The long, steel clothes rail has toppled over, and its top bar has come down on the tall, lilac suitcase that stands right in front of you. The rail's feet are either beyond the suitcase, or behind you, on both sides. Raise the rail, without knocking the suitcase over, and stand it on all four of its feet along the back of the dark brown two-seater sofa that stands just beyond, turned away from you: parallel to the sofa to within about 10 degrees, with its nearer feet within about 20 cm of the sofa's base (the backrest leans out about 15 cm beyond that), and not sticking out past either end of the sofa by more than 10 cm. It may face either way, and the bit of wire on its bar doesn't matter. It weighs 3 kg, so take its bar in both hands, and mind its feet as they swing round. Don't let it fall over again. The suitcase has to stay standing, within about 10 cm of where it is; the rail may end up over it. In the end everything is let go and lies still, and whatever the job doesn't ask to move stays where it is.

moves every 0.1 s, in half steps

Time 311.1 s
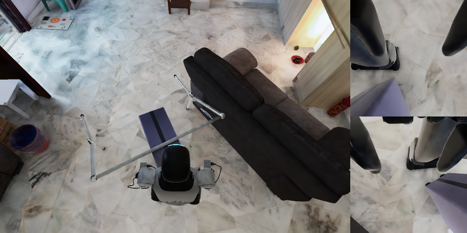C561 R553851334501586551600502494072e544769297 L442853328491592538600508504073e454768300

R507492504505500496500 L497494505506502500500
R517482508511500495500 L497488511513502502500
R523476514516500491500 L495484518518504503500
R524474518518500490500 L495482525520504503500
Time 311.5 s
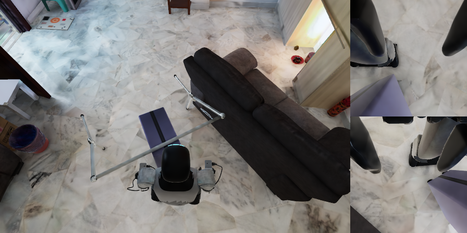C561 R556849335504583556600499495072e544769293 L441852329490589544600509503073e454768298

R524474516518500490500 L495480526520504503500
R519480509513502494500 L496486516513502502500
R514484511508494493500 L494482514513502502500
R510486514506486492500 L491476519518502503500
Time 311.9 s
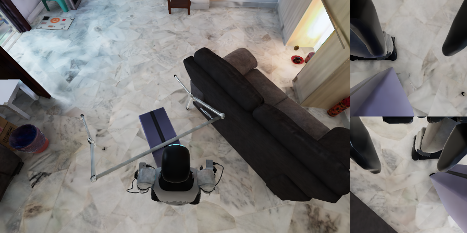C561 R558846337506579561600495496072e544769291 L440849331490585552599511502073e454768295

R506486515505482488500 L490472524520502504500
R504486513505480488500 L490470528522504504500
R503488510504486493500 L492478521516502504500
R504482513507478488500 L505472509508512512500
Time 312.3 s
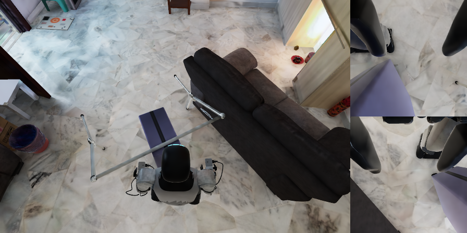C561 R558844339503577564599490507072e545769291 L438845334488579560599514501073e453768290

R500476523508470483500 L515464502500520521500
R492468529511460480500 L526456509498528528500
R486466531511458480500 L528454523500530529500
R480464531510458478500 L525456522498532530500
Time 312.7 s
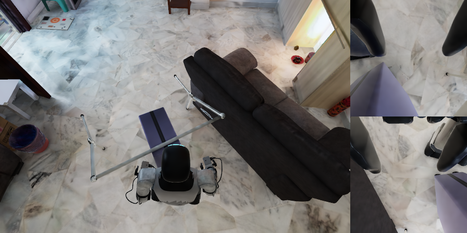C561 R556839344496573568593478529072e547768289 L442839334485578560595529486073e454766280

R476462532510458478500 L524460516498532530500
R474460531510458478500 L520460517496530530500
R472460531510460478500 L518462518496530530500
R473466527509466483500 L513468517497524526500
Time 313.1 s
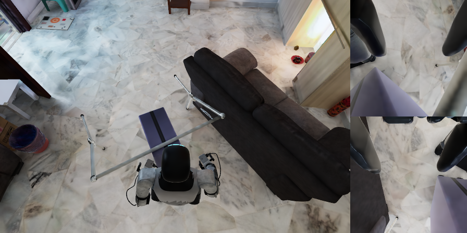C561 R551832350488570571580465549072e549767287 L445832336483577561584544469073e454765276

R477472521508472485500 L508474514498520521500
R480476516507476488500 L508480512499518517500
R483478513505480490500 L507482510500516515500
R483478513505482490500 L507482510500514515500
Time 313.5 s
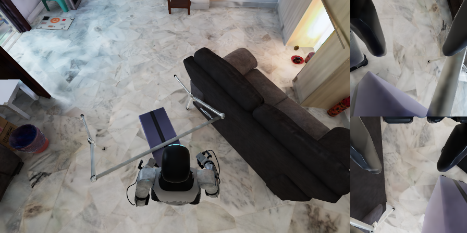C561 R547829353482568571569457559072e550767286 L446829338481576562575552460073e453764276

R483476513505482490500 L506482513498514515500
R481476514507480488500 L504482513498514515500
R483476513507480488500 L506482515498516515500
R481476514505480488500 L507480517500516515500
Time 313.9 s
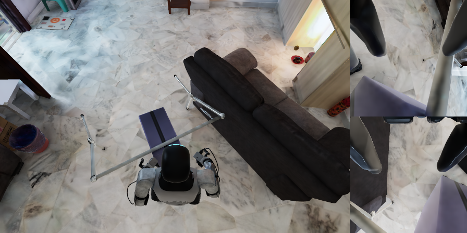C561 R543825355478567570558451565072e551767286 L447827340480576562567557452073e453764277

R481474514505480490500 L505480517500516515500
R480474516505480490500 L505482517500514515500
R480474516507482489500 L506482519500514515500
R486480515506488492500 L504486513499510511500
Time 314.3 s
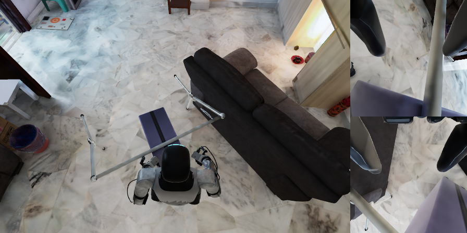C561 R539822357473567569547447570072e552766286 L448825342479575563557562446073e451764278

R487480514507488494500 L502486514500510508500
R487478514506486492500 L502484514500510508500
R484476515506486492500 L501484516501510510500
R484478515507486494500 L503484516501510510500
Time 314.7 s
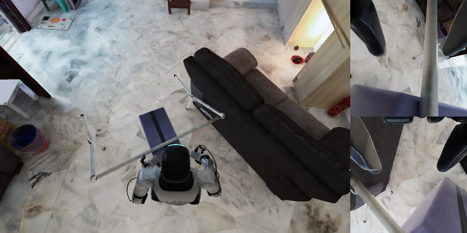C561 R536819358471567568539443573072e552766287 L448823344478574563551564442073e450764279

R488480516507488494500 L502486514501510510500
R489480514505490494500 L502486514500508508500
R491482511505492496500 L501488512502506506500
R493484512505494496500 L501488512502506506500
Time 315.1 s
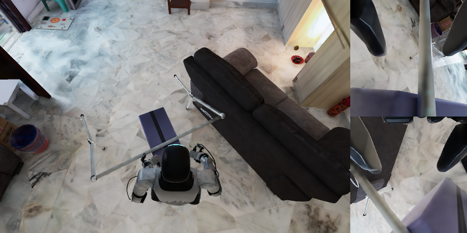C561 R534818360468567567533441574072e553766288 L448822346478574564545566440073e449765281

R493484512505492496500 L501488512502506506500
R493482512505492496500 L501488512502506506500
R495484510505494496500 L501488510502506506500
R495484510505494496500 L501490510501506504500
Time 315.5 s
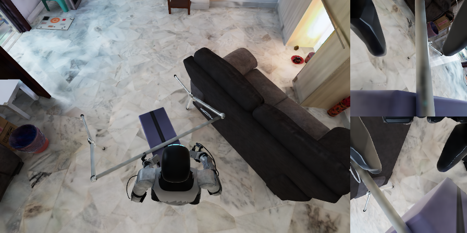C561 R533817360467567566528440575072e553766289 L448822347478574564541567438073e449765281

R495486510505496496500 L501490512
R495484512503496497500 L501490512503504503500
R497486509504496499500 L501490510
R495486510504496499500 L500490508503504503500
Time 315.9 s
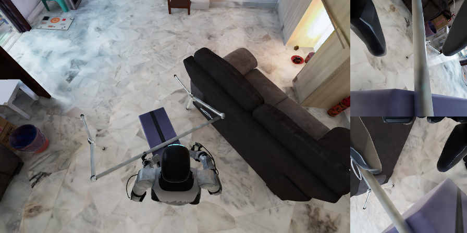C561 R532816361466567566525439575072e553766289 L448821347478573564539567437073e448765282

R497486509506496498500 L498490509501504504500
R497486509506496498500 L501490510
R497486509504496499500 L501488510503502503500
R495484512504496499500 L501490510503504503500
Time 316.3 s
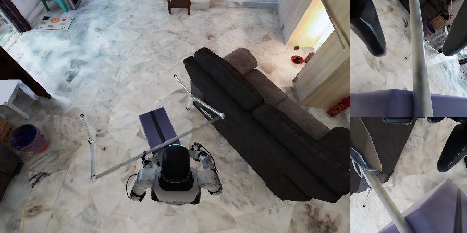C561 R531815361465567565522438576072e553766290 L448821348478573564536567436073e448765283

R495484512506496498500 L501490510503504503500
R497486511506496498500 L501490510503504503500
R497486509506496498500 L501490510
R498486509 L498490509501502504500
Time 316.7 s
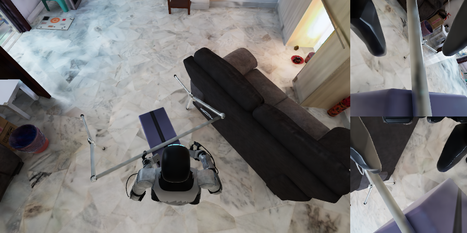C561 R530814362464567565520437575072e554766290 L448820349478573565534568435073e447765283

R500488508 L500490508
R500488508 L500492506
R500488508 L502492508
R502488508 L502492508
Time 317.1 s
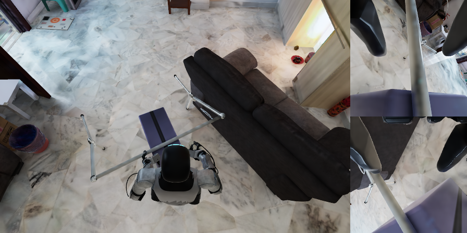C561 R529814362464567565519437575072e554766290 L448820349477573564533568435073e447765284

R502492506 L502492506
R504494505 L501494504
R501496504 L501496502
hold
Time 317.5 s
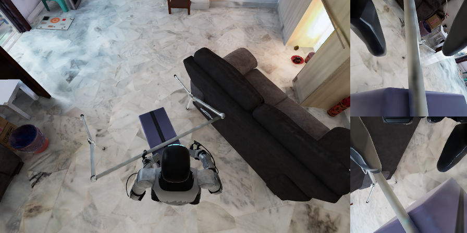C561 R530813363464566566519436574072e554766291 L448819350477572565533569435073e447765284

hold
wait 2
R491494505501492496500 L498508507
R484486509502486493500 L498514515
R476482511503482491500 L497522520
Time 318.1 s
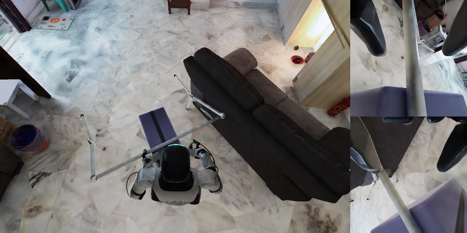C561 R528811365462566565514435574072e554766292 L448820352477572566532569436073e448765285

R478486509503484491500 L498524515
R478486509503482491500 L496524516
R478484509503482491500 L497522518
R476482509503480491500 L497524518
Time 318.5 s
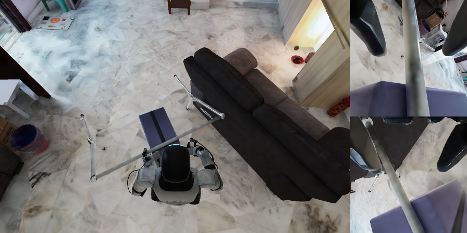C561 R524808367459566563503432574072e555766295 L447823355477572566532569436073e449766289

R475484507503482491500 L498522515
R476484509503482491500 L498522513500498500495
R476482509503482491500 L498522515500498500495
R476482511503480491500 L496522516
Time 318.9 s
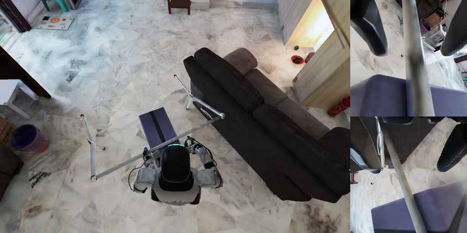C561 R520804369456567560492431572072e555765298 L447827358476571566532570436069e451767293

R478484509503482491500 L496522516
R479486508504484493500 L498520513498498499493
R483488507502486493500 L497518511498498499493
R483488507502486493500 L497516509
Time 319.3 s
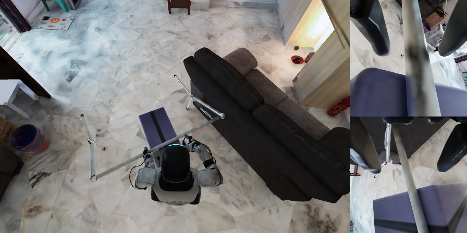C561 R516802370454568557482430569072e555764302 L446830361476572565532569435062e452767298

R485490506502488493500 L497514509
R487492506503488495500 L498512509
R490492507503490495500 L498510509
R493494504501492496500 L500508508
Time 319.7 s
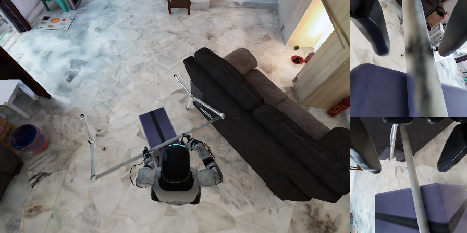C561 R514800372452568555476430567072e555764305 L446832362476572565532569435062e453767300

R493494504501494496500 L500508508499498498488
R493494504501494496500 L500508508499498498488
R492494507503494497500 L500508506499498498494
R492494507503494497500 L500506506
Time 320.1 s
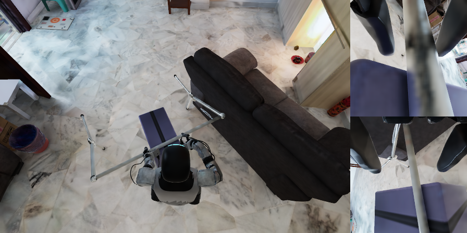C561 R513799372451569554472430565072e555763306 L446833363476572565532569435051e453767302

R493494506501494498500 L502506506
R495494504501494498500 L502504508
R495496504 L500504508
R495496504501496498500 L500504508
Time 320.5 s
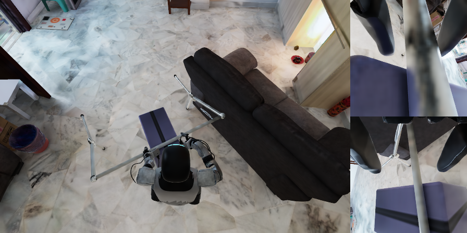C561 R512798373451569553469429564072e555763307 L445834364476572565532569435051e454767304

R495496506501496498500 L502504506
R495496506501496498500 L502504506
R495496506501496498500 L500504508
R495496506501496498500 L500504508
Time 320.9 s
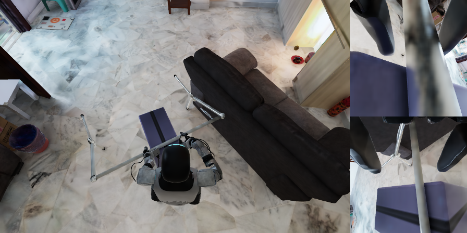C561 R511797373450569552467429563072e555763308 L445834364476572565532569435051e454767305

R495496504501494498500 L502504506
R495496506501494498500 L502504506
R495496506 L500504508
R497496505 L502502506
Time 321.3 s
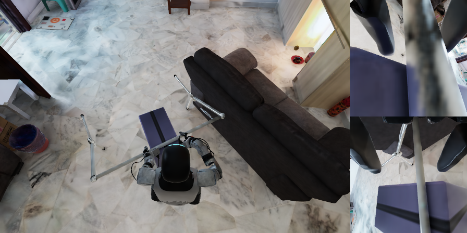C561 R510797374450570551464429561072e555762310 L445835365476572565532569435051e455767307

L501502504502498499460
L503500503502498499460
R499498502 L501500502499498498464
R499496502 L504504499497498497474
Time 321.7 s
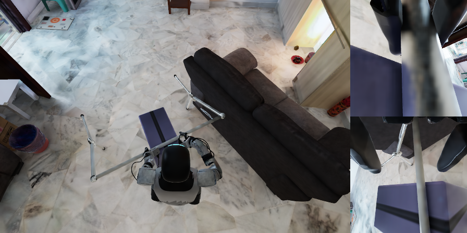C561 R510797374450570551464430561072e555762310 L445835366475571566532570436026e455767307

L504504499497498497474
L504504499498500499474
L504504499
L504504499
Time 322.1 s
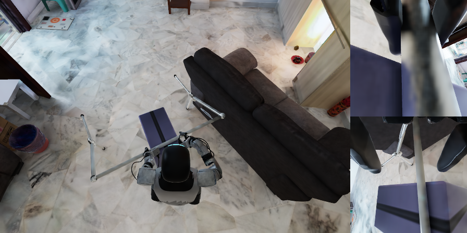C561 R510796374450570551464430561072e555762310 L445835366475571566532570436026e455767307

L501502498
L501502498
hold
hold
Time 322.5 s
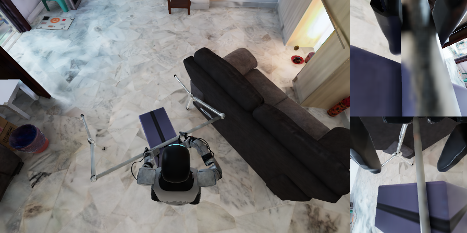C561 R510796374450570551464430561072e555762310 L445835366475571566532570436026e455767307

hold
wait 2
L501486498498498499490
L501472498497498497490
L497446488498500499490
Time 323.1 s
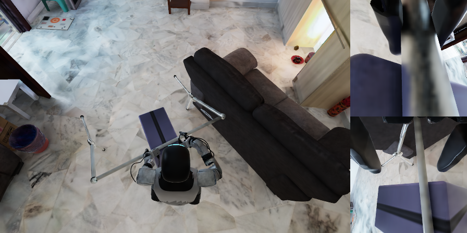C561 R510796374450570551464429561072e555762310 L446835361478577559536563431026e453767303

L484420488502500499490
L476394490509502503490
L475380495514502504490
L479380498516502506490
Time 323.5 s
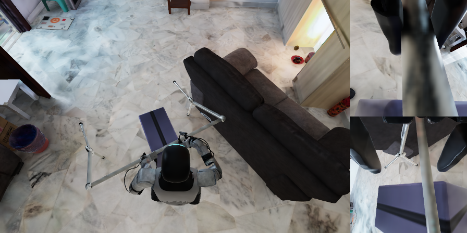C561 R510796374450570551464429561072e555762310 L443825349480585550539553425026e445764290

L482384503519504507490
L485398519523504506490
L486410529526504509490
L488430543528506509490
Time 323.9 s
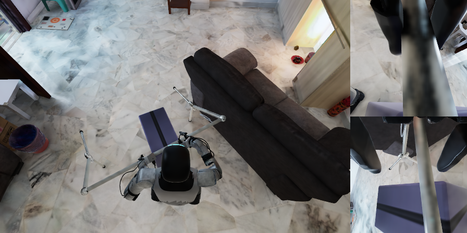C561 R510796374450570551464429561072e555762310 L442816342482587546542549423026e440761283

L488442550528506510490
L486452552529506512490
L486452552529506512490
L486454552529506512490
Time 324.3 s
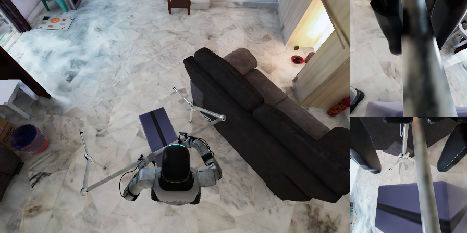C561 R510796374450570551464429561072e555762310 L442815343481586547541550424026e440760283

L486454552528506510490
L490462543524504510490
L495476526514504504490
L500488513507502502490
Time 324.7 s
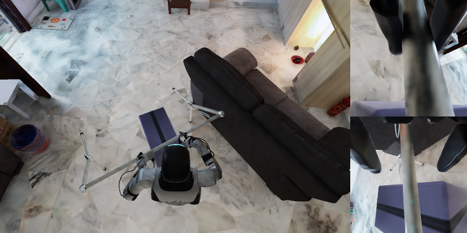C561 R510796374450570551464429561072e555762310 L440810348479580556538559429027e439760283

L500494506
L500496506
L501496504
hold
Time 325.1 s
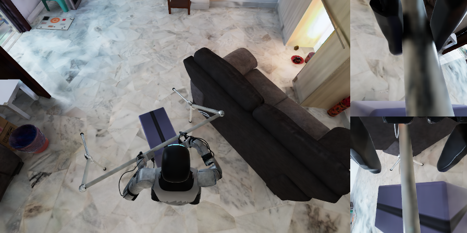C561 R510796374450570551464429561072e555762310 L440810349479580557537560429027e439760283

hold
hold
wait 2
Re521482515
Re538462528
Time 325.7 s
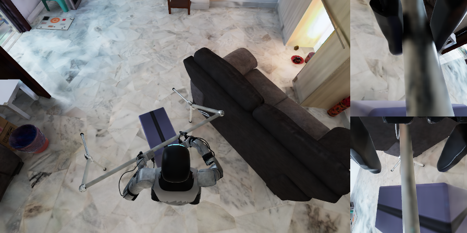C561 R511795375450570552463429560072e556760311 L440810349479579557537561430027e439760283

R496504495e544448537
R493510492e537444541
R502510493e532436545
R514510498497504497500e528434544
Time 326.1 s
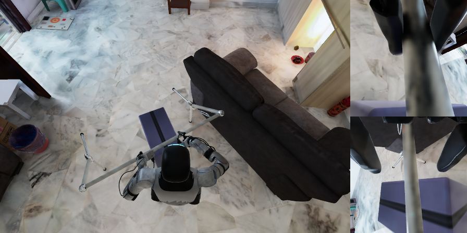C561 R507795374447568550464428559072e562752318 L440810349479579557537561430027e439760283

R523512500496506495500
R526510503498508494500
R524502510501506496500
R517494514503504495500
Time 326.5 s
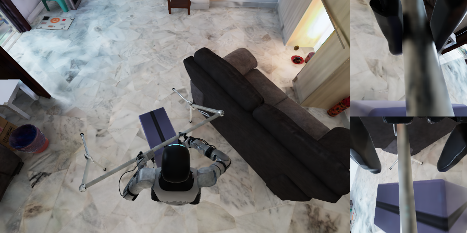C561 R509796373449570550464430561072e563749320 L440810349479579557537561430027e439760283

R511496507
R509500503
hold
hold
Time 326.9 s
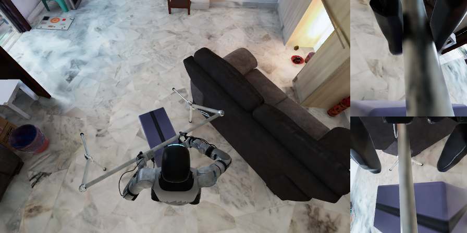C561 R510796374450570550463430561072e563747321 L440810349479579557537561430027e439760283

R494506508
R487516512
R484522517
R484524517500500500500
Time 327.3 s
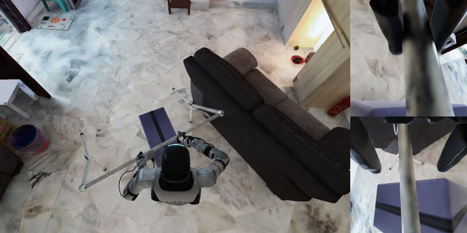C561 R507799376449570550464430562072e561749323 L440810349479579557537561430027e439760283

R485522519
R490518515
R491518513502498499494
R489518514500498500494
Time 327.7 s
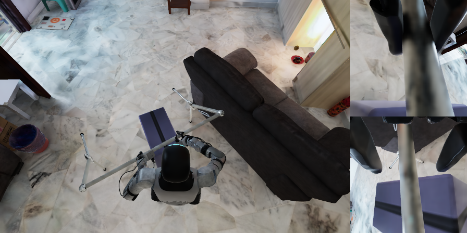C561 R504802378449570550465430562069e556750325 L440810349479579557537561430027e439760283

R487518514
R489516514
R491516511
R491514511
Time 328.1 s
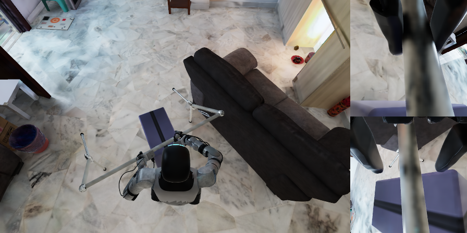C561 R502805380448570550465430562067e552751326 L440810349479579557537561430027e439760283

R493514511
R495510506
R497508505502498499484
R495508506502496499484
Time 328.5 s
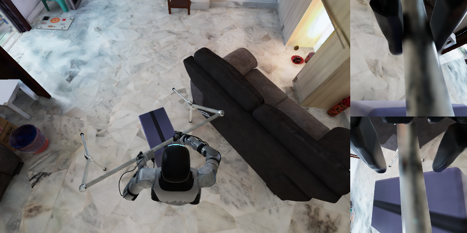C561 R501806381448569550465430562056e550752327 L440810349479579557537561430027e439760283

R492510507500496500492
R493510506
R495508506
R495508506
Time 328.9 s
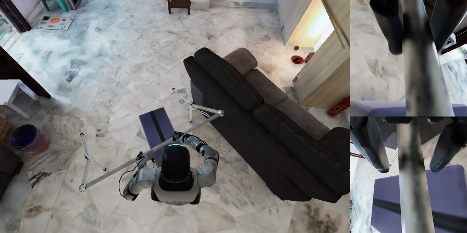C561 R500808382447569549465430562051e547752328 L440810349479579557537561430027e439760283

R493508506
R495508506
R495508506
R495508504
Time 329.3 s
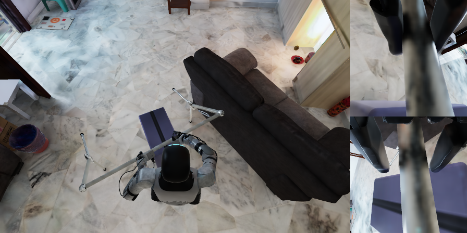C561 R499809383447569549465429562051e545752329 L440810349479579557537561430027e439760283

R493510504
R495510506
R497508505
R501506502499498498460
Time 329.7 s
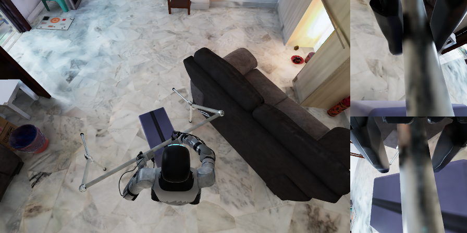C561 R498810384447569549465429562044e542753329 L440810349479579557537561430027e439760283

R500504500499496498460
R498502499499496498464
R498502499501498498475
R498502499501498498475
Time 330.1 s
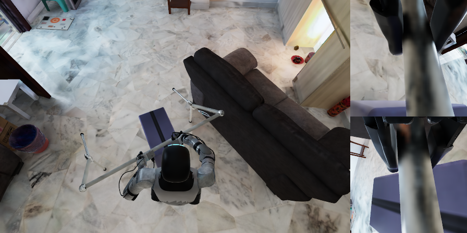C561 R498810384447569549465429562026e541753329 L440809349479579557537561430027e439760284

R498502499501498498475
hold
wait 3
R500482494499502498490 L499486498502500499490
R500462487499504498490 L497468497505500496490
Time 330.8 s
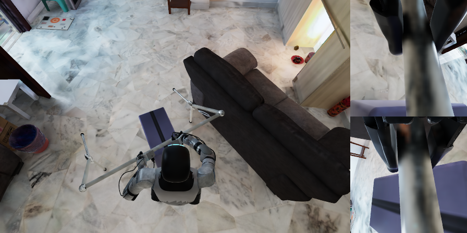C561 R499809384448570549465430562026e544752329 L441808348480579557537560429027e438759283

R502444479500508500490 L494450500510504499490
R499434475502510501490 L488438503511508503490
R505430475506516505490 L491434513514514506490
R511428474508518506490 L492432521517516508490
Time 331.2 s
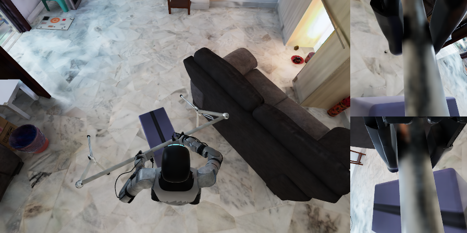C561 R502801378454572552469432566026e554751325 L441800348485578561532563429026e435756280

R520436475508520506490 L502440527516518506490
R525438480510522505490 L506444534516520506490
R528444483512522505490 L513450536516520506490
R531446485512522505490 L515452537518520503490
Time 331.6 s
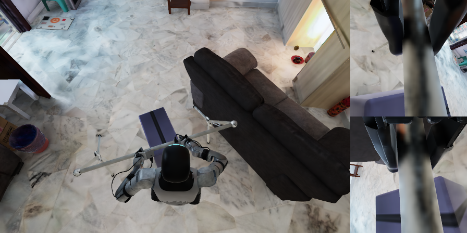C561 R508795372461572558479432570026e560751321 L444793351492574566521566428026e431752281

R533444490514520504490 L520452538518520503490
R533446492513520502490 L522454539515518502490
R530442495516518504490 L522452537515516502490
R530442495516516504490 L521450536515516502490
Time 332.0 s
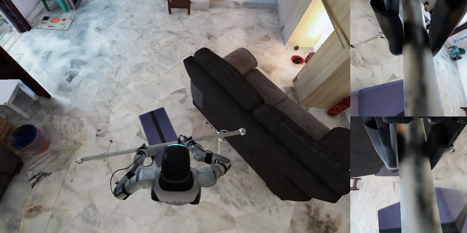C561 R515790368470572563488432572026e564750317 L449788355501571570511569429026e430751284

R523434500516512506490 L518448534513512502490
R521430502518512505490 L515440537515510502490
R507432517523506506490 L503446537520504503490
R495444525525502505490 L492460529519498501490
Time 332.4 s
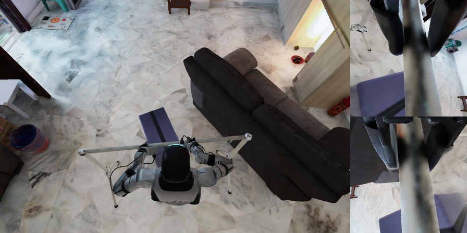C561 R520786365475573564493433574026e567749315 L453784357507572569506569428027e428751288

R492462523520500504490 L490470524515496502490
R491458526522498504490 L488468524517496501490
R493460525522498504490 L490472522515496502490
R492462521518498503490 L491474519513496500490
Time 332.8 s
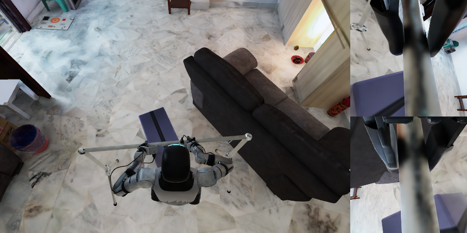C561 R519784366475571566494431572027e567749315 L453782359507569572505572431026e428751288

R493468519516498504490 L490480515511494501490
R493476512511496503490 L491488511506494500490
R494486508507496502490 L491496505
R492492502 L492502500
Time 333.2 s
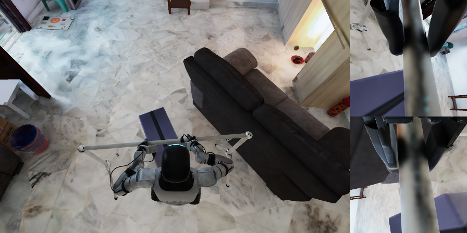C561 R519781368474567569494427568027e567749316 L453780361506566575505575434026e428751288

R494496500 L493504498
R494498500 L493506498
R496498499 L495504497
hold
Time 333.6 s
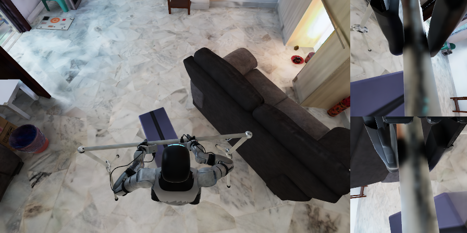C561 R519781368473567569493427568026e567749315 L452780360505567574507574433026e428751288

hold
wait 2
R510500499500506500490 L509498510502504501490
R520500496501510502490 L518498518501510502490
R527500494501514502490 L525500522501512502490
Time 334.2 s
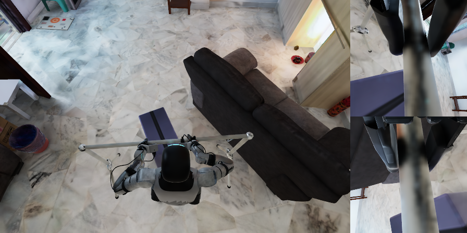C561 R520781367475566571495426568026e567749315 L453780362507566574505574433026e429751290

R529500493501514502490 L528498523501514502490
R529502491498512501490 L527500521501512502490
R529502491499512502490 L529502521499512502490
R528504490499512502490 L528502519499512502490
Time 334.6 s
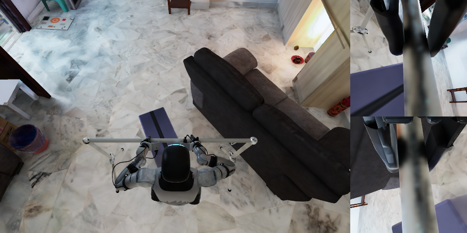C561 R525781366480566572501426567026e569749312 L458780366511566574499575434026e429753295

R528504490499514502490 L529502521499512502490
R524502491499512502490 L527500519501512502490
R525502493501512502490 L527500519501512502490
R525502493501512502490 L528500519501512502490
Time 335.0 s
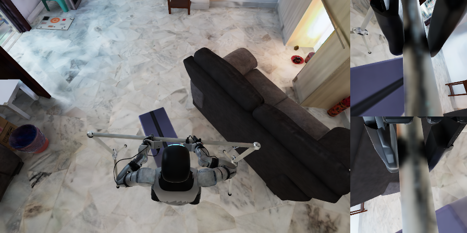C561 R529781365484566574506426567026e570749309 L462780370515566574494575434026e431754300

R527502494501512502490 L531500520501512502490
R527500494501512502490 L532500522501512502490
R525500493501512502490 L531500520501512502490
R525500493501512502490 L531500520501512502490
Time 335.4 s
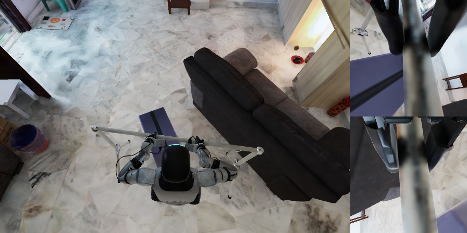C561 R533781364488565575511426566026e571749306 L467780373519565573490576435026e432754304

R527502492501512502490 L531500520499512502490
R521500494501510502490 L525500515499510502490
R519500494501508502490 L525500515501510502490
R521500494501510502490e500510477 L527500515500510500490
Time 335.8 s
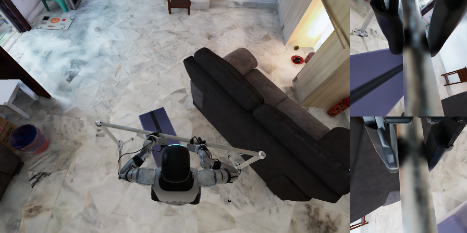C561 R537782363492565576515426565026e572750303 L471780376522565573486576436026e434755308

R525500495501510502490e499510475 L533500519500512500490
R526498496502512499490 L533498519501512502490
R527496498502510499490 L535500519500510500490
R526496496504512499490 L535498519502512499490
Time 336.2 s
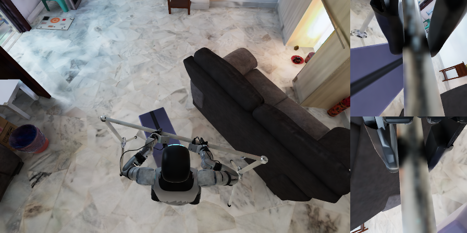C561 R540782362495565576519426565026e572751300 L475780380525565572482576437026e437755312

R528496496504512501490 L537498520502512499490
R524496497504510501490 L533496519502512501490
R524498497504510501490 L534498517500512500490
R522498498504510501490 L534498517500510500490
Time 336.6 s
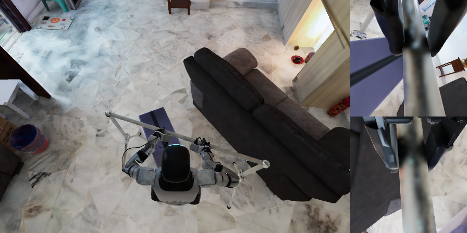C561 R543782361499564577523425562026e572751297 L480780383528564572478577440026e439755316

R525498495504512499490 L536500516500512500490
R525500495502512499490 L538500516500512500490
R526498496504510501490 L539500518500512500490
R526498496504510501490e496508474 L539498518500512500490
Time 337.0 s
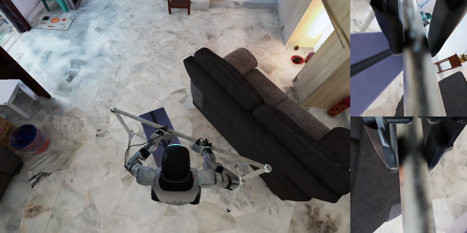C561 R547782360503563578526425560026e572751294 L485781386531564571475577442026e442755319

R526500496504510501490e495508475 L539498518500512500490
R524498497504510499490 L536498514500512500490
R525496499503510497490 L536498516502512499490
R524498497505512496490 L538498516502512499490
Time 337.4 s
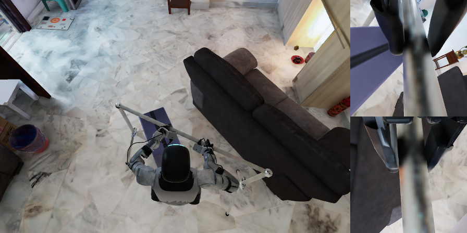C561 R549782360505563578530425559026e572752291 L489781389533563570472578444026e445755323

R526500496506514498490 L542498517502514499490
R527502494504514499490 L544500514500516500490
R529500493503514497490 L544500514499516498490
R527500494505514496490 L544500514499516498490
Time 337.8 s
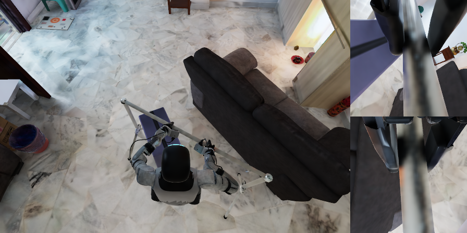C561 R552783359510562578533424556026e571753290 L494782393537561570468579447026e449754326

R525500495503512497490 L538500510499514498490
R524502495503512497490 L538500510498514501490
R524504495505512496490e489510483 L539502511498514499490
R525506495505514496490e486512481 L543504512498514501490
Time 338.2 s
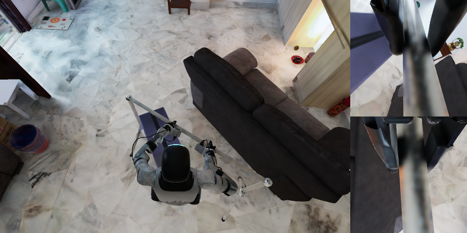C561 R554784358514561578537424553026e569754288 L498783395540561568465579450026e452753329

R525504495505514496490 L541504511499514498490
R524500497505512494490 L538502510499512498490
R522498498505510494490 L533500505499512498490
R520500496505508494490 L530502504498510499490
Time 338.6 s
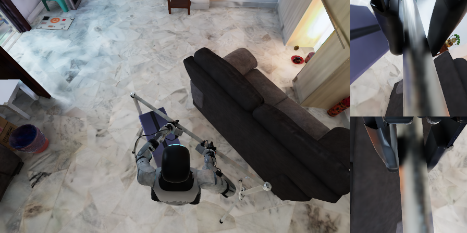C561 R556786357517561577540424551026e568756286 L502785398543560567463580452026e456752331

R518504497505508494490 L530504504498512499490
R518506497505508496490 L530506504498510499490
R516504497505508496490 L528504504498510499490
R516504497505506494490 L528504502496510499490
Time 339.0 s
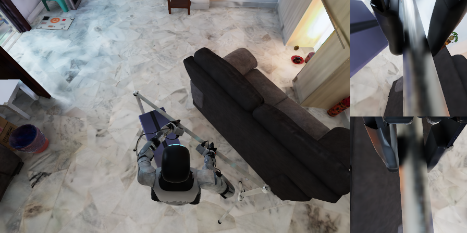C561 R557788357520560577541423549026e566757285 L505786399546559566462580455026e458751332

R516502497503506495490 L525504501496510499490
R513500496503504495490 L522504498496508499490
R512502497503504497490 L520504496496506501490
R511504495503504497490 L520506496496506501490
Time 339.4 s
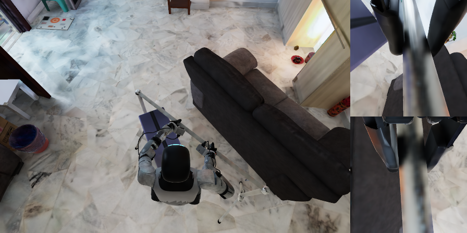C561 R558788357522559578542422548026e566757285 L507787400547558566461581456026e461750333

R511506495 L518508497494506502490
R509504495 L518508497494506502490
R509506495501504498490 L515510495494506502490
R507508494e491506490 L515510494494506502490
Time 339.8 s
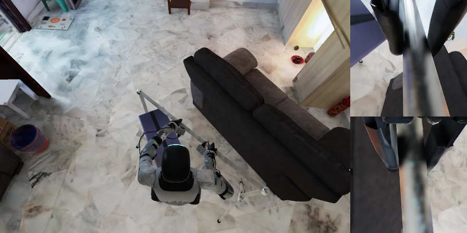C561 R558789357523558578542422546026e565758284 L508787401548557566461582458026e462749334

R507508494 L515510494492506502490
R508506493 L514510492492506502490
R508508491 L514512490492506502490
R508512491 L513514488492506502490
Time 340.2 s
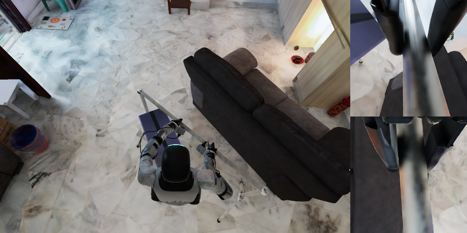C561 R558789358523557579542421545026e564759283 L508787402549557566461582458026e464748335

R507514489 L511516486492504502490
R507516489 L511518486490504503490
R507516488 L511520486490506503490
R507518488496504499490 L510522485491506505490
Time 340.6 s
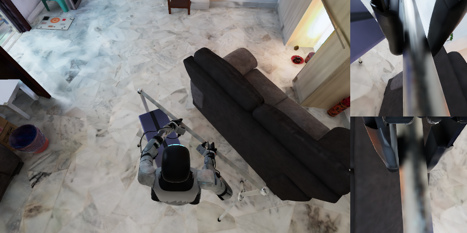C561 R558789358523556580541420544026e564759283 L509788403549556567462583459026e464748335

R507520488494504500490 L510522485489504505490
R505520488494504500490 L508522483489504505490
R504520486494504500490 L508522483489504505490
R506518486494504500490 L509520481487506506490
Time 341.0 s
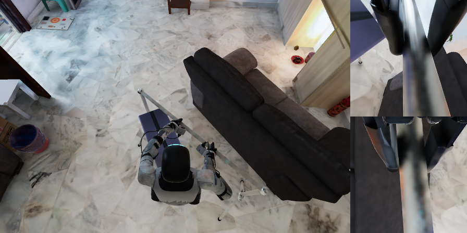C561 R558790358523555580541420543026e563759283 L508788403549555568462583460026e465748335

R506518486492504500490 L509520481487506506490
R506518486492504500490 L509520481487506506490
R506518486492504500490 L509520483487506506490
R506518486492504500490 L509518483489506505490
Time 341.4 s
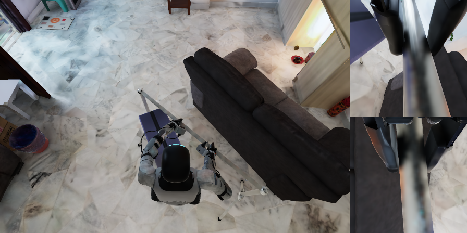C561 R558790358523555580541420543026e563759283 L508788403549556567461582459026e465748335

R506518486492504500490 L504518484490504503490
R506518484492504500490 L504516486492502502490
R506518486492504500490 L503514489494502502490
R504516486494502500490 L501514489
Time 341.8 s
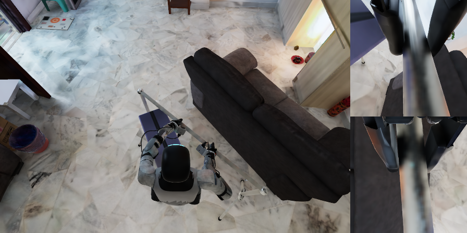C561 R559790358524555580541420544027e563759283 L508789402549558566461582458026e465748335

R504516486494502502490 L502512491
R503514489494502502490 L502510493
R502510491 L499508496
R500500500500500500490 L500500500
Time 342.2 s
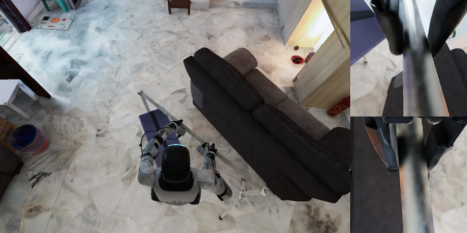C561 R559791357525557579541420544027e563759283 L509790401549559564460581457026e465748335

R500500500 L500500500
hold
hold
hold
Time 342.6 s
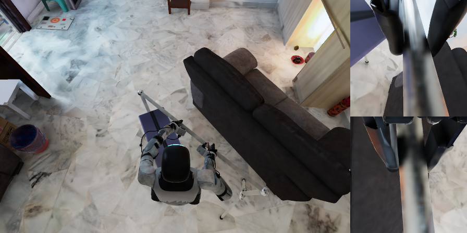C561 R560792357525557578541421544027e563759282 L509790401549560564460580456026e465748335

L499496502
R499496502 L499498502
R499496502 L499496504
R499496502 L499496504
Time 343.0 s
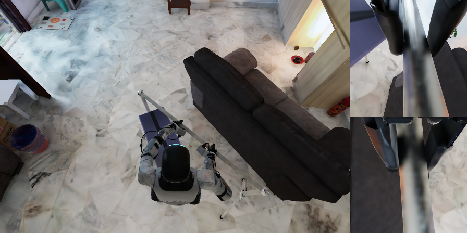C561 R560792357525557578541421545027e563759282 L509790401549560564460580456026e465748335

R499496502 L499498504
R497496503500500500532 L499498502502500499532
R497496503500500500532 L499498502502500499532
R498498501500500500525 L499496502501500498526
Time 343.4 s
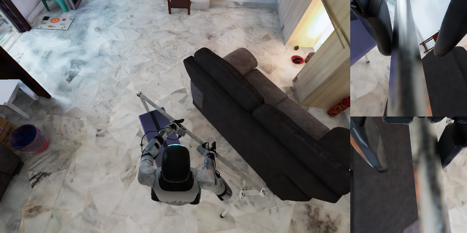C561 R559790358525555579541420543056e563759283 L510790400550559563459580457054e465748335

R501504498 L499496502501500498507
R501508496 L495500504
R501508496 L495500504
R501508496 L494502502
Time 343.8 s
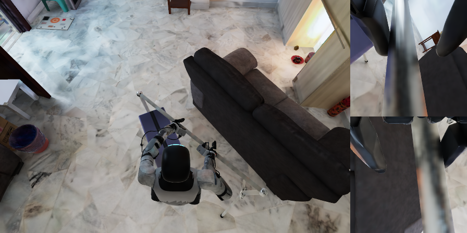C561 R559790358525555580541419542059e563759283 L510790401550559564459581458057e465748335

R498508494496498501506 L489494493498498501515
R496506493497496503506 L487488483498498501515
R493508492495494506500 L487480479499500498508
R493512490493494506500 L493476477
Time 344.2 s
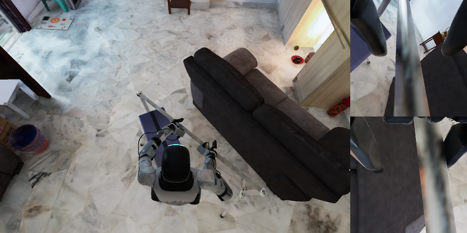C561 R559789358523553581540419542066e564759282 L507788398549560563459580457071e460750333

R492512488493496506500 L491474478
R492512488496496507500 L489476478
R494512487494496508500 L490478480
R494512487493496506500 L485478484
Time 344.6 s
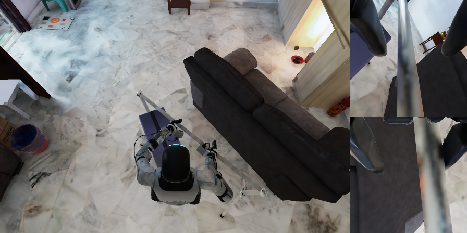C561 R558789358519553583541419542066e564758281 L505785394550559563459580457071e454752330

R494512487493496506500 L481480485
R496512487493496506500 L477480486
R496512487493496506500 L477480486
R496512487493496506500 L477480486
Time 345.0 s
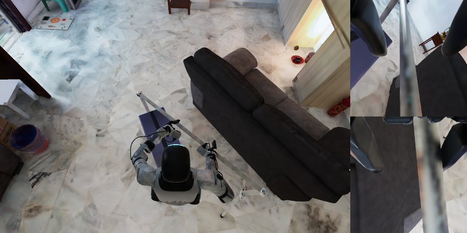C561 R557788358516552584541420543066e565757279 L501781392550559563459580457071e449752328

R496512487493496506500 L477480486
R496512487493496506500 L475480487
R497514488493498506500 L476480488
R497514488493498506500 L476480490
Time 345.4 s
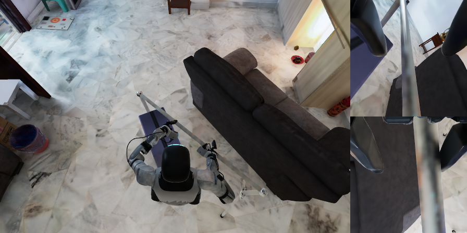C561 R557788357512552584542420543066e565756278 L496778390550559563459581457071e445751326

R496512487493496506500 L475480493
R496512487493496506500 L471480494
R496512487493496506500 L471482494
R498514486493496506500 L471482494
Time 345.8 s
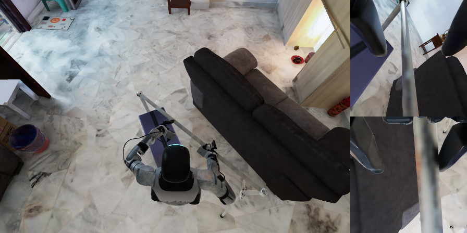C561 R556787357509551585542420544066e566755277 L492775389550559564459581457071e441750324

R498512486493496506500 L471482494
R499514488493498504500 L471482494
R499514488493498504500 L472484496
R500514487491500505500 L480488497
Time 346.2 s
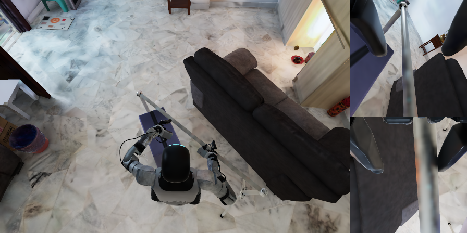C561 R555787357506551586542421544066e566754277 L487772388550559563459581457071e437748323

R499514488491498505500 L481490499
R500514487493498504500 L481490499
R499514488493498504500 L477490500
R499514488493500506500 L479490500
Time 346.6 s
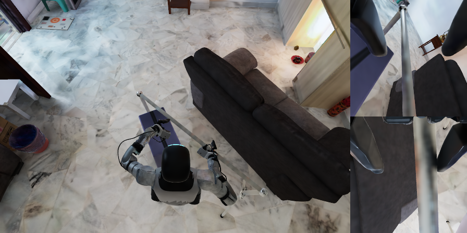C561 R555786357504551586542421545066e567754276 L485770388550559563459581457071e436747322

R500514487493500504500 L479490500
R499514488493498504500 L481492499
R500516487493498504500 L481492499
R500516487493500504500 L483494499
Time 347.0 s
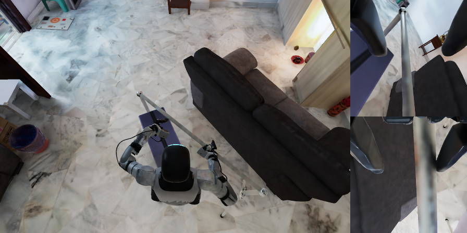C561 R555786357502550586542421545066e567753276 L483769388550559563459581457071e434746322

R500516487493500504500 L484494501
R500516487491500505500 L485496500
R501516489491500505500 L484496501
R501514489492500502500 L484496501
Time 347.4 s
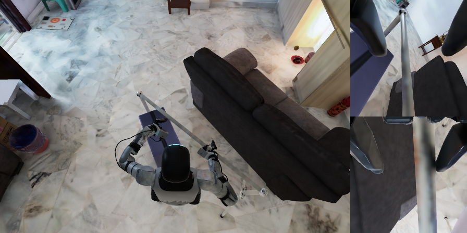C561 R554786356500550586543422545066e567753275 L481768387551559563459581458071e433745321

R501514489492500502500 L484496501
R501514489494500502500 L486496502
R500512492494500502500 L486496502
R500510494 L484498503
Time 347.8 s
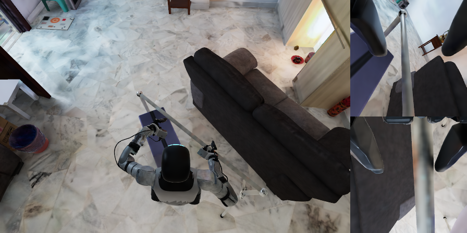C561 R554786356500551586543422546066e567752275 L480767387551559563459581458071e433745321

R500508494 L484496503
R501506496 L484496503
R499504496499498502500 L484496501
L484496501
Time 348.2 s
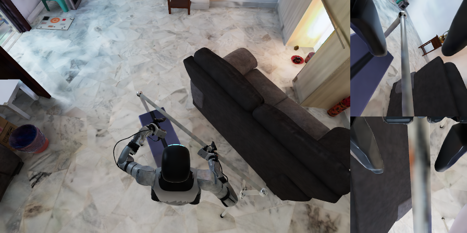C561 R554788355499552585543423548066e567752275 L479766387551559563459581458071e432744321

L484498501
L488498501
L488500501
L488500503
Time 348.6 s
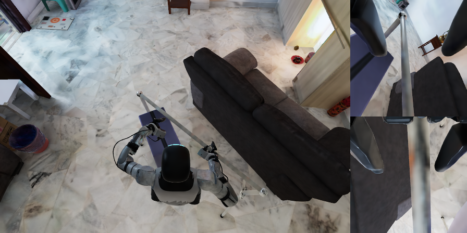C561 R554787355499552585543423547066e567752274 L479766387551559563459581458071e432744320

L490500503
L490500503
L490500503
L492502500
L494502500
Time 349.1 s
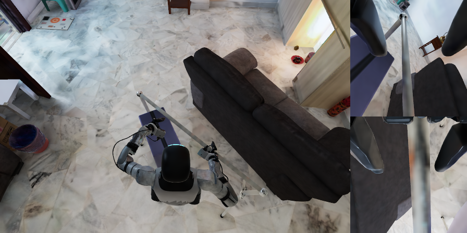C561 R554787355499552585544424548066e567752274 L477766387550559563460581457072e432744320

hold
hold
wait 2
R490500509
R482502518
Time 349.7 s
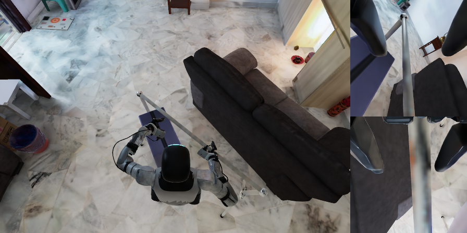C561 R553787356498552585544424547066e567753275 L477766388550559564460581457072e432744320

R475504522501500498500
R477506519
R477506519
R475506522
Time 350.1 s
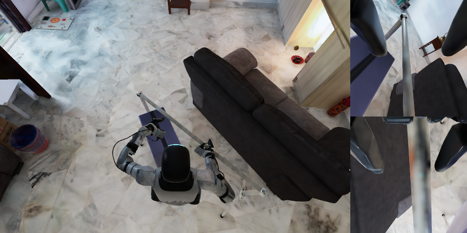C561 R549788360499551586543423546066e566756280 L477766388550559564460581457072e432744320

R482504516
R481504514501498498500
R480504516
R474502524
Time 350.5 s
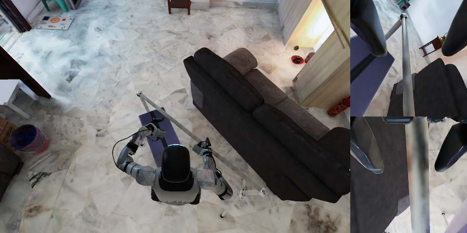C561 R546788363498551586543423546066e564759284 L477766388550559564460581457072e432744320

R474502524
R473504523501500496500
R475504522
R474504524503500497500
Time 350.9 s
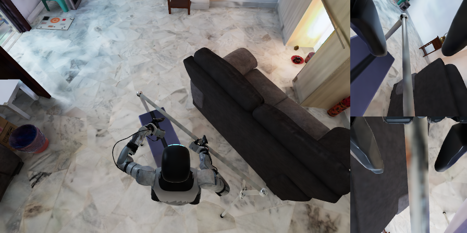C561 R541789367499550586542422546066e561762289 L477766388550559564460581457072e432744320

R475502522
R475502522
R476500524503498495500
R473498527
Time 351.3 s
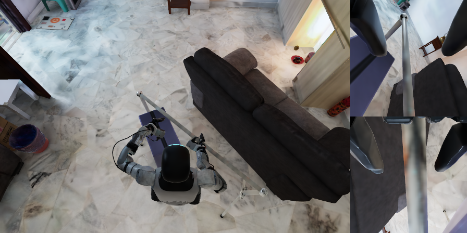C561 R538790371499550587542421546066e558764293 L477766388550559564460581457072e432744320

R473498527
R472500525503498497500
R472500525
R472500525
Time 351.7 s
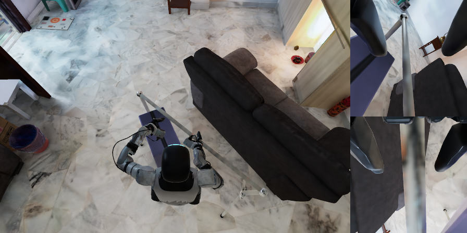C561 R533791375499550587541421545066e555765298 L477766388550559564460581457072e432744320

R479496521
R479496521505500496490
R474494524505500496490
R469494528505498496495
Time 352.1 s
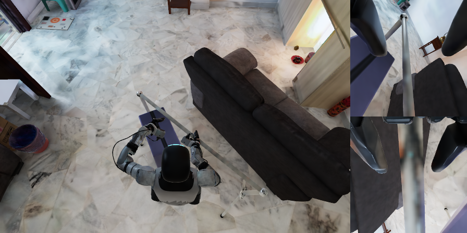C561 R530791378500549587540420545057e552766301 L477766388550559564460581457072e432744320

R471496527505498496500
R474496524505498496500
R472494525505498496494
R471492527506496498494
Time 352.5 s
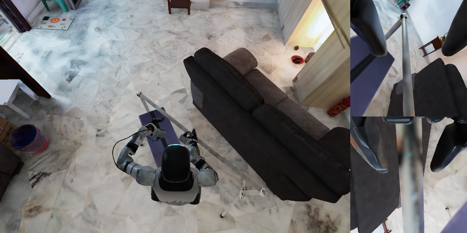C561 R526792382501548588539419544052e548766305 L477766388550559564460581457072e432744320

R477492521506498498460
R483492513504496499460
R488490508504498499464
R485490505502496499474
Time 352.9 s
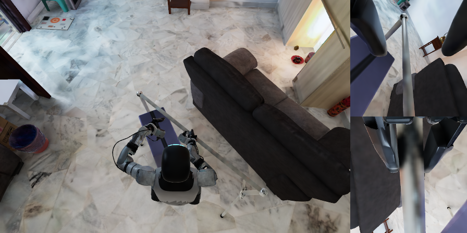C561 R526792383502547588539418543026e547766306 L477766388550559564460581457072e432744320

R487490506502496499474
R487490506502496499474
R499478498509496502490
R512466492513498502490
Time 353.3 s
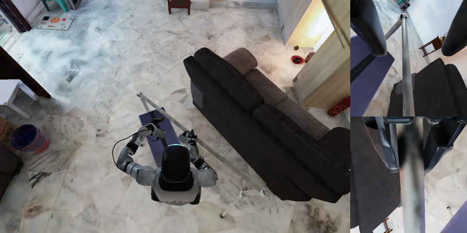C561 R526792382501547588539419543026e547766306 L477766388550559564460581457072e432744320

R516464504513502502490
R516464526513506502490
R516464541513508500490
R519464544513508500490
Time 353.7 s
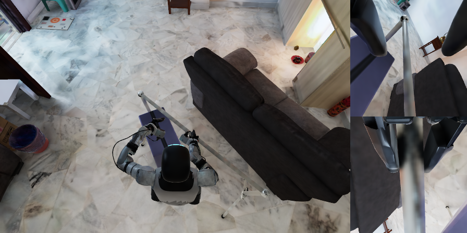C561 R528792383501548588540419544026e549766305 L477766388550559564460581457072e432744320

R518464547515510500490
R517464549515510500490
R518464553515510500490
R520464553515510500490
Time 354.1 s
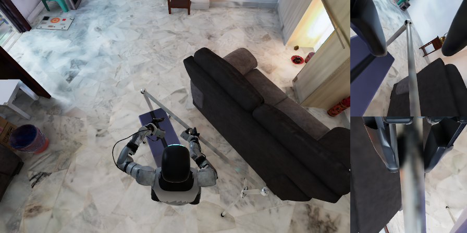C561 R531792388504548587542420542027e548765309 L477766388550559564460581457072e432744320

R520464553514510498490
R517464551514510498490
R519464551514512498490
R519462551514512498490
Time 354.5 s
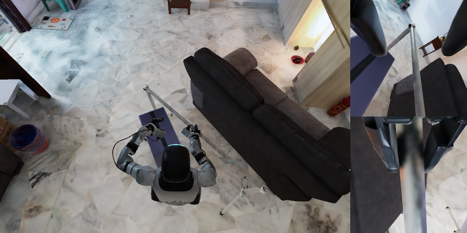C561 R533793393507549587544420541027e546764313 L477766388550559564460581457072e432744320

R521464550514512498490
R523462550516510497490
R500500500500500500490
R500500500500500500490
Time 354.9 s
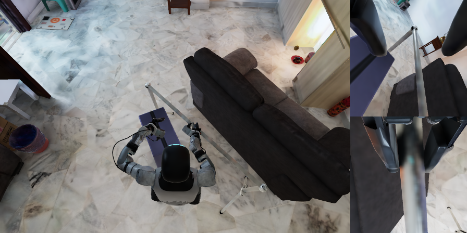C561 R535792396509547588544419539027e545763315 L477766388550559564460581457072e432744320

R491492492
R492496500
R492494502
R499488496
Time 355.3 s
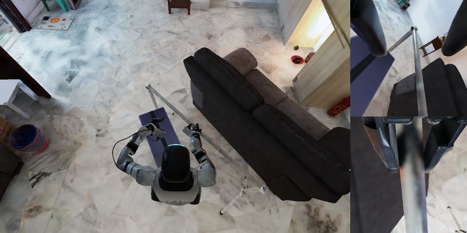C561 R535792395509548587544419539027e546763314 L477766388550559564460581457072e432744320

R505482488
R513474486
R517468489
R517468509506504498490
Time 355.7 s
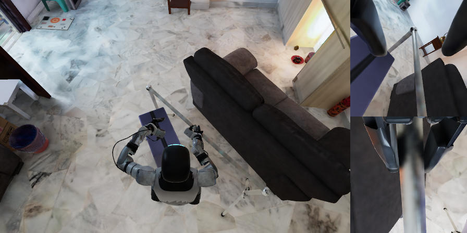C561 R537793390508552585545422543026e549764312 L477766388550559564460581457072e432744320

R517466530510508497490
R519468544510510497490
R522466548512510497490
R518466540512508497490
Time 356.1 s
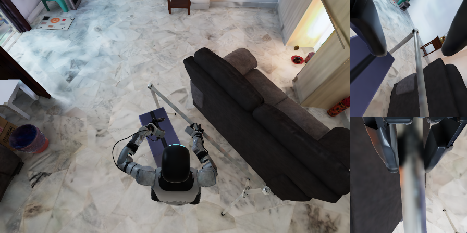C561 R539793394511553584546422543026e548763314 L477766388550559564460581457072e432744320

R516468541512508497490
R516468541512510497490
R517468543513510496490
R516470541513508496490
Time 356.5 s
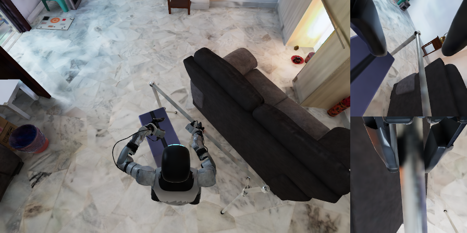C561 R541793398513553584547422541027e546761318 L477766388550559564460581457072e432744320

R516470539512508497490
R515470535512508497490
R514470533510508497490
R511470530510506497490
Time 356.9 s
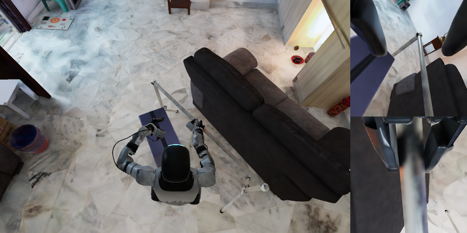C561 R542793401515552584548422540027e545760321 L477766388550559564460581457072e432744320

R509474529510506497490
R504474528509504495490
R504476526509504495490
R501478525507504496490
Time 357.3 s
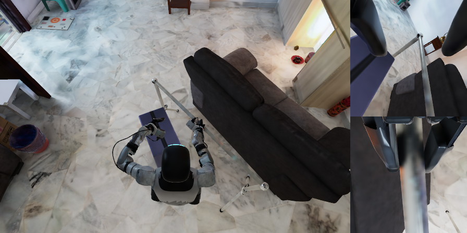C561 R543793403517552584548421539027e544758323 L477766388550559564460581457072e432744320

R499480523507502496490
R499482523507502496490
R496484522505502496490
R494486521505502496490
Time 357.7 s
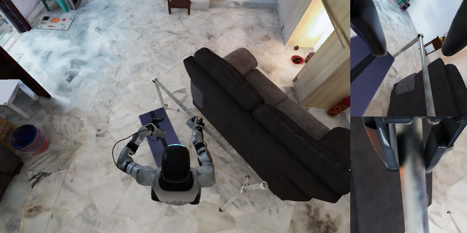C561 R543793405519551584548420538027e542757325 L477766388550559564460581457072e432744320

R494486521
R493488519
R491490519501500498490
R491492517
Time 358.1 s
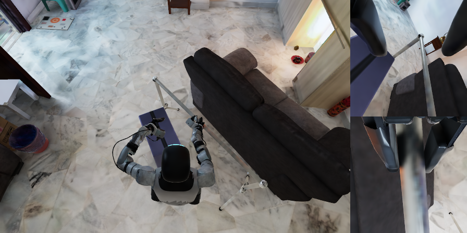C561 R543793407521550584547420537027e540755327 L477766388550559564460581457072e432744320

R491492513
R490490509
R490490507
R490490507
R490490507
R490490507
R490490507
R490490507
R490490507502498499532
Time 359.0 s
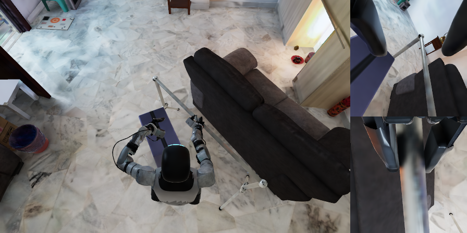C561 R543793408521550584547419537030e540755328 L477766387550559564460581457072e432744320

R490490507502498499532
R490488507502498499525
R488486510504498499506
R490488509
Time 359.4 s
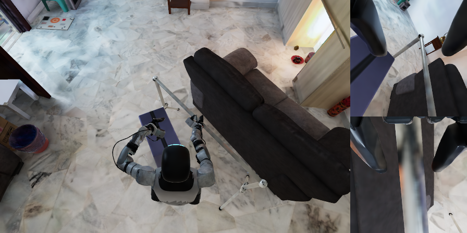C561 R543793408521550584547419536058e539755328 L477766387550559564460581457072e432744320

R495492506
R499496502
R497474463500498500515
R494454425500500500515
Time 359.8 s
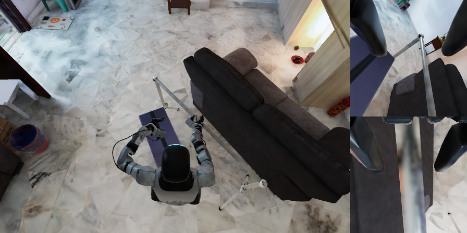C561 R543792404521551583547420538068e542756325 L477766387550559564460581457072e432744320

R491426405504498499507
R484416405506500500500
R492442438
R495472470
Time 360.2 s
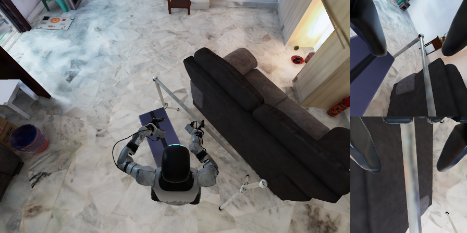C561 R540781391519550585547419537072e549762316 L477766387550559564460581457072e432744320

R506494492
R509500495
R512502497
R512502497
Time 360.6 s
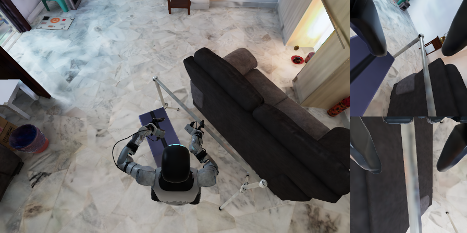C561 R540780390520550585547419536072e549762315 L477766387550559564460581457072e432744320

R508502498
R506500500
hold
hold
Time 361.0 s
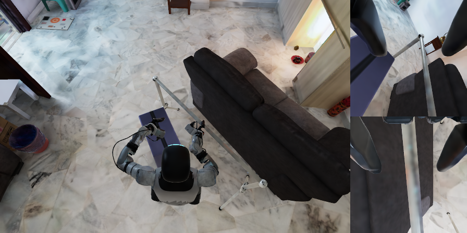C561 R541780390521549585547419536072e549762315 L477766387550559564460581457072e432744320

hold
hold
hold
hold
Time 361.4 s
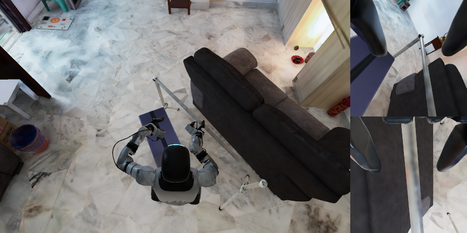C561 R541780390521549584547419536072e549762315 L477766387550559564460581457072e432744320

hold
hold
hold
hold
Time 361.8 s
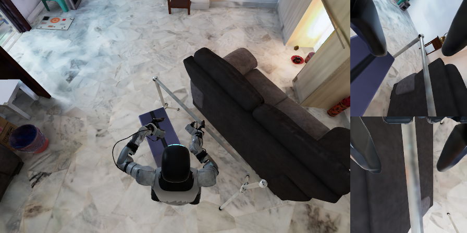C561 R541780390521549584547419536072e549762315 L477766387550559564460581457072e432744320

hold
hold
hold
hold
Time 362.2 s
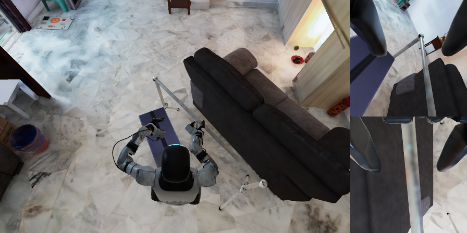C561 R541780390521549584547419536072e549762315 L477766387550559564460581457072e432744320

done
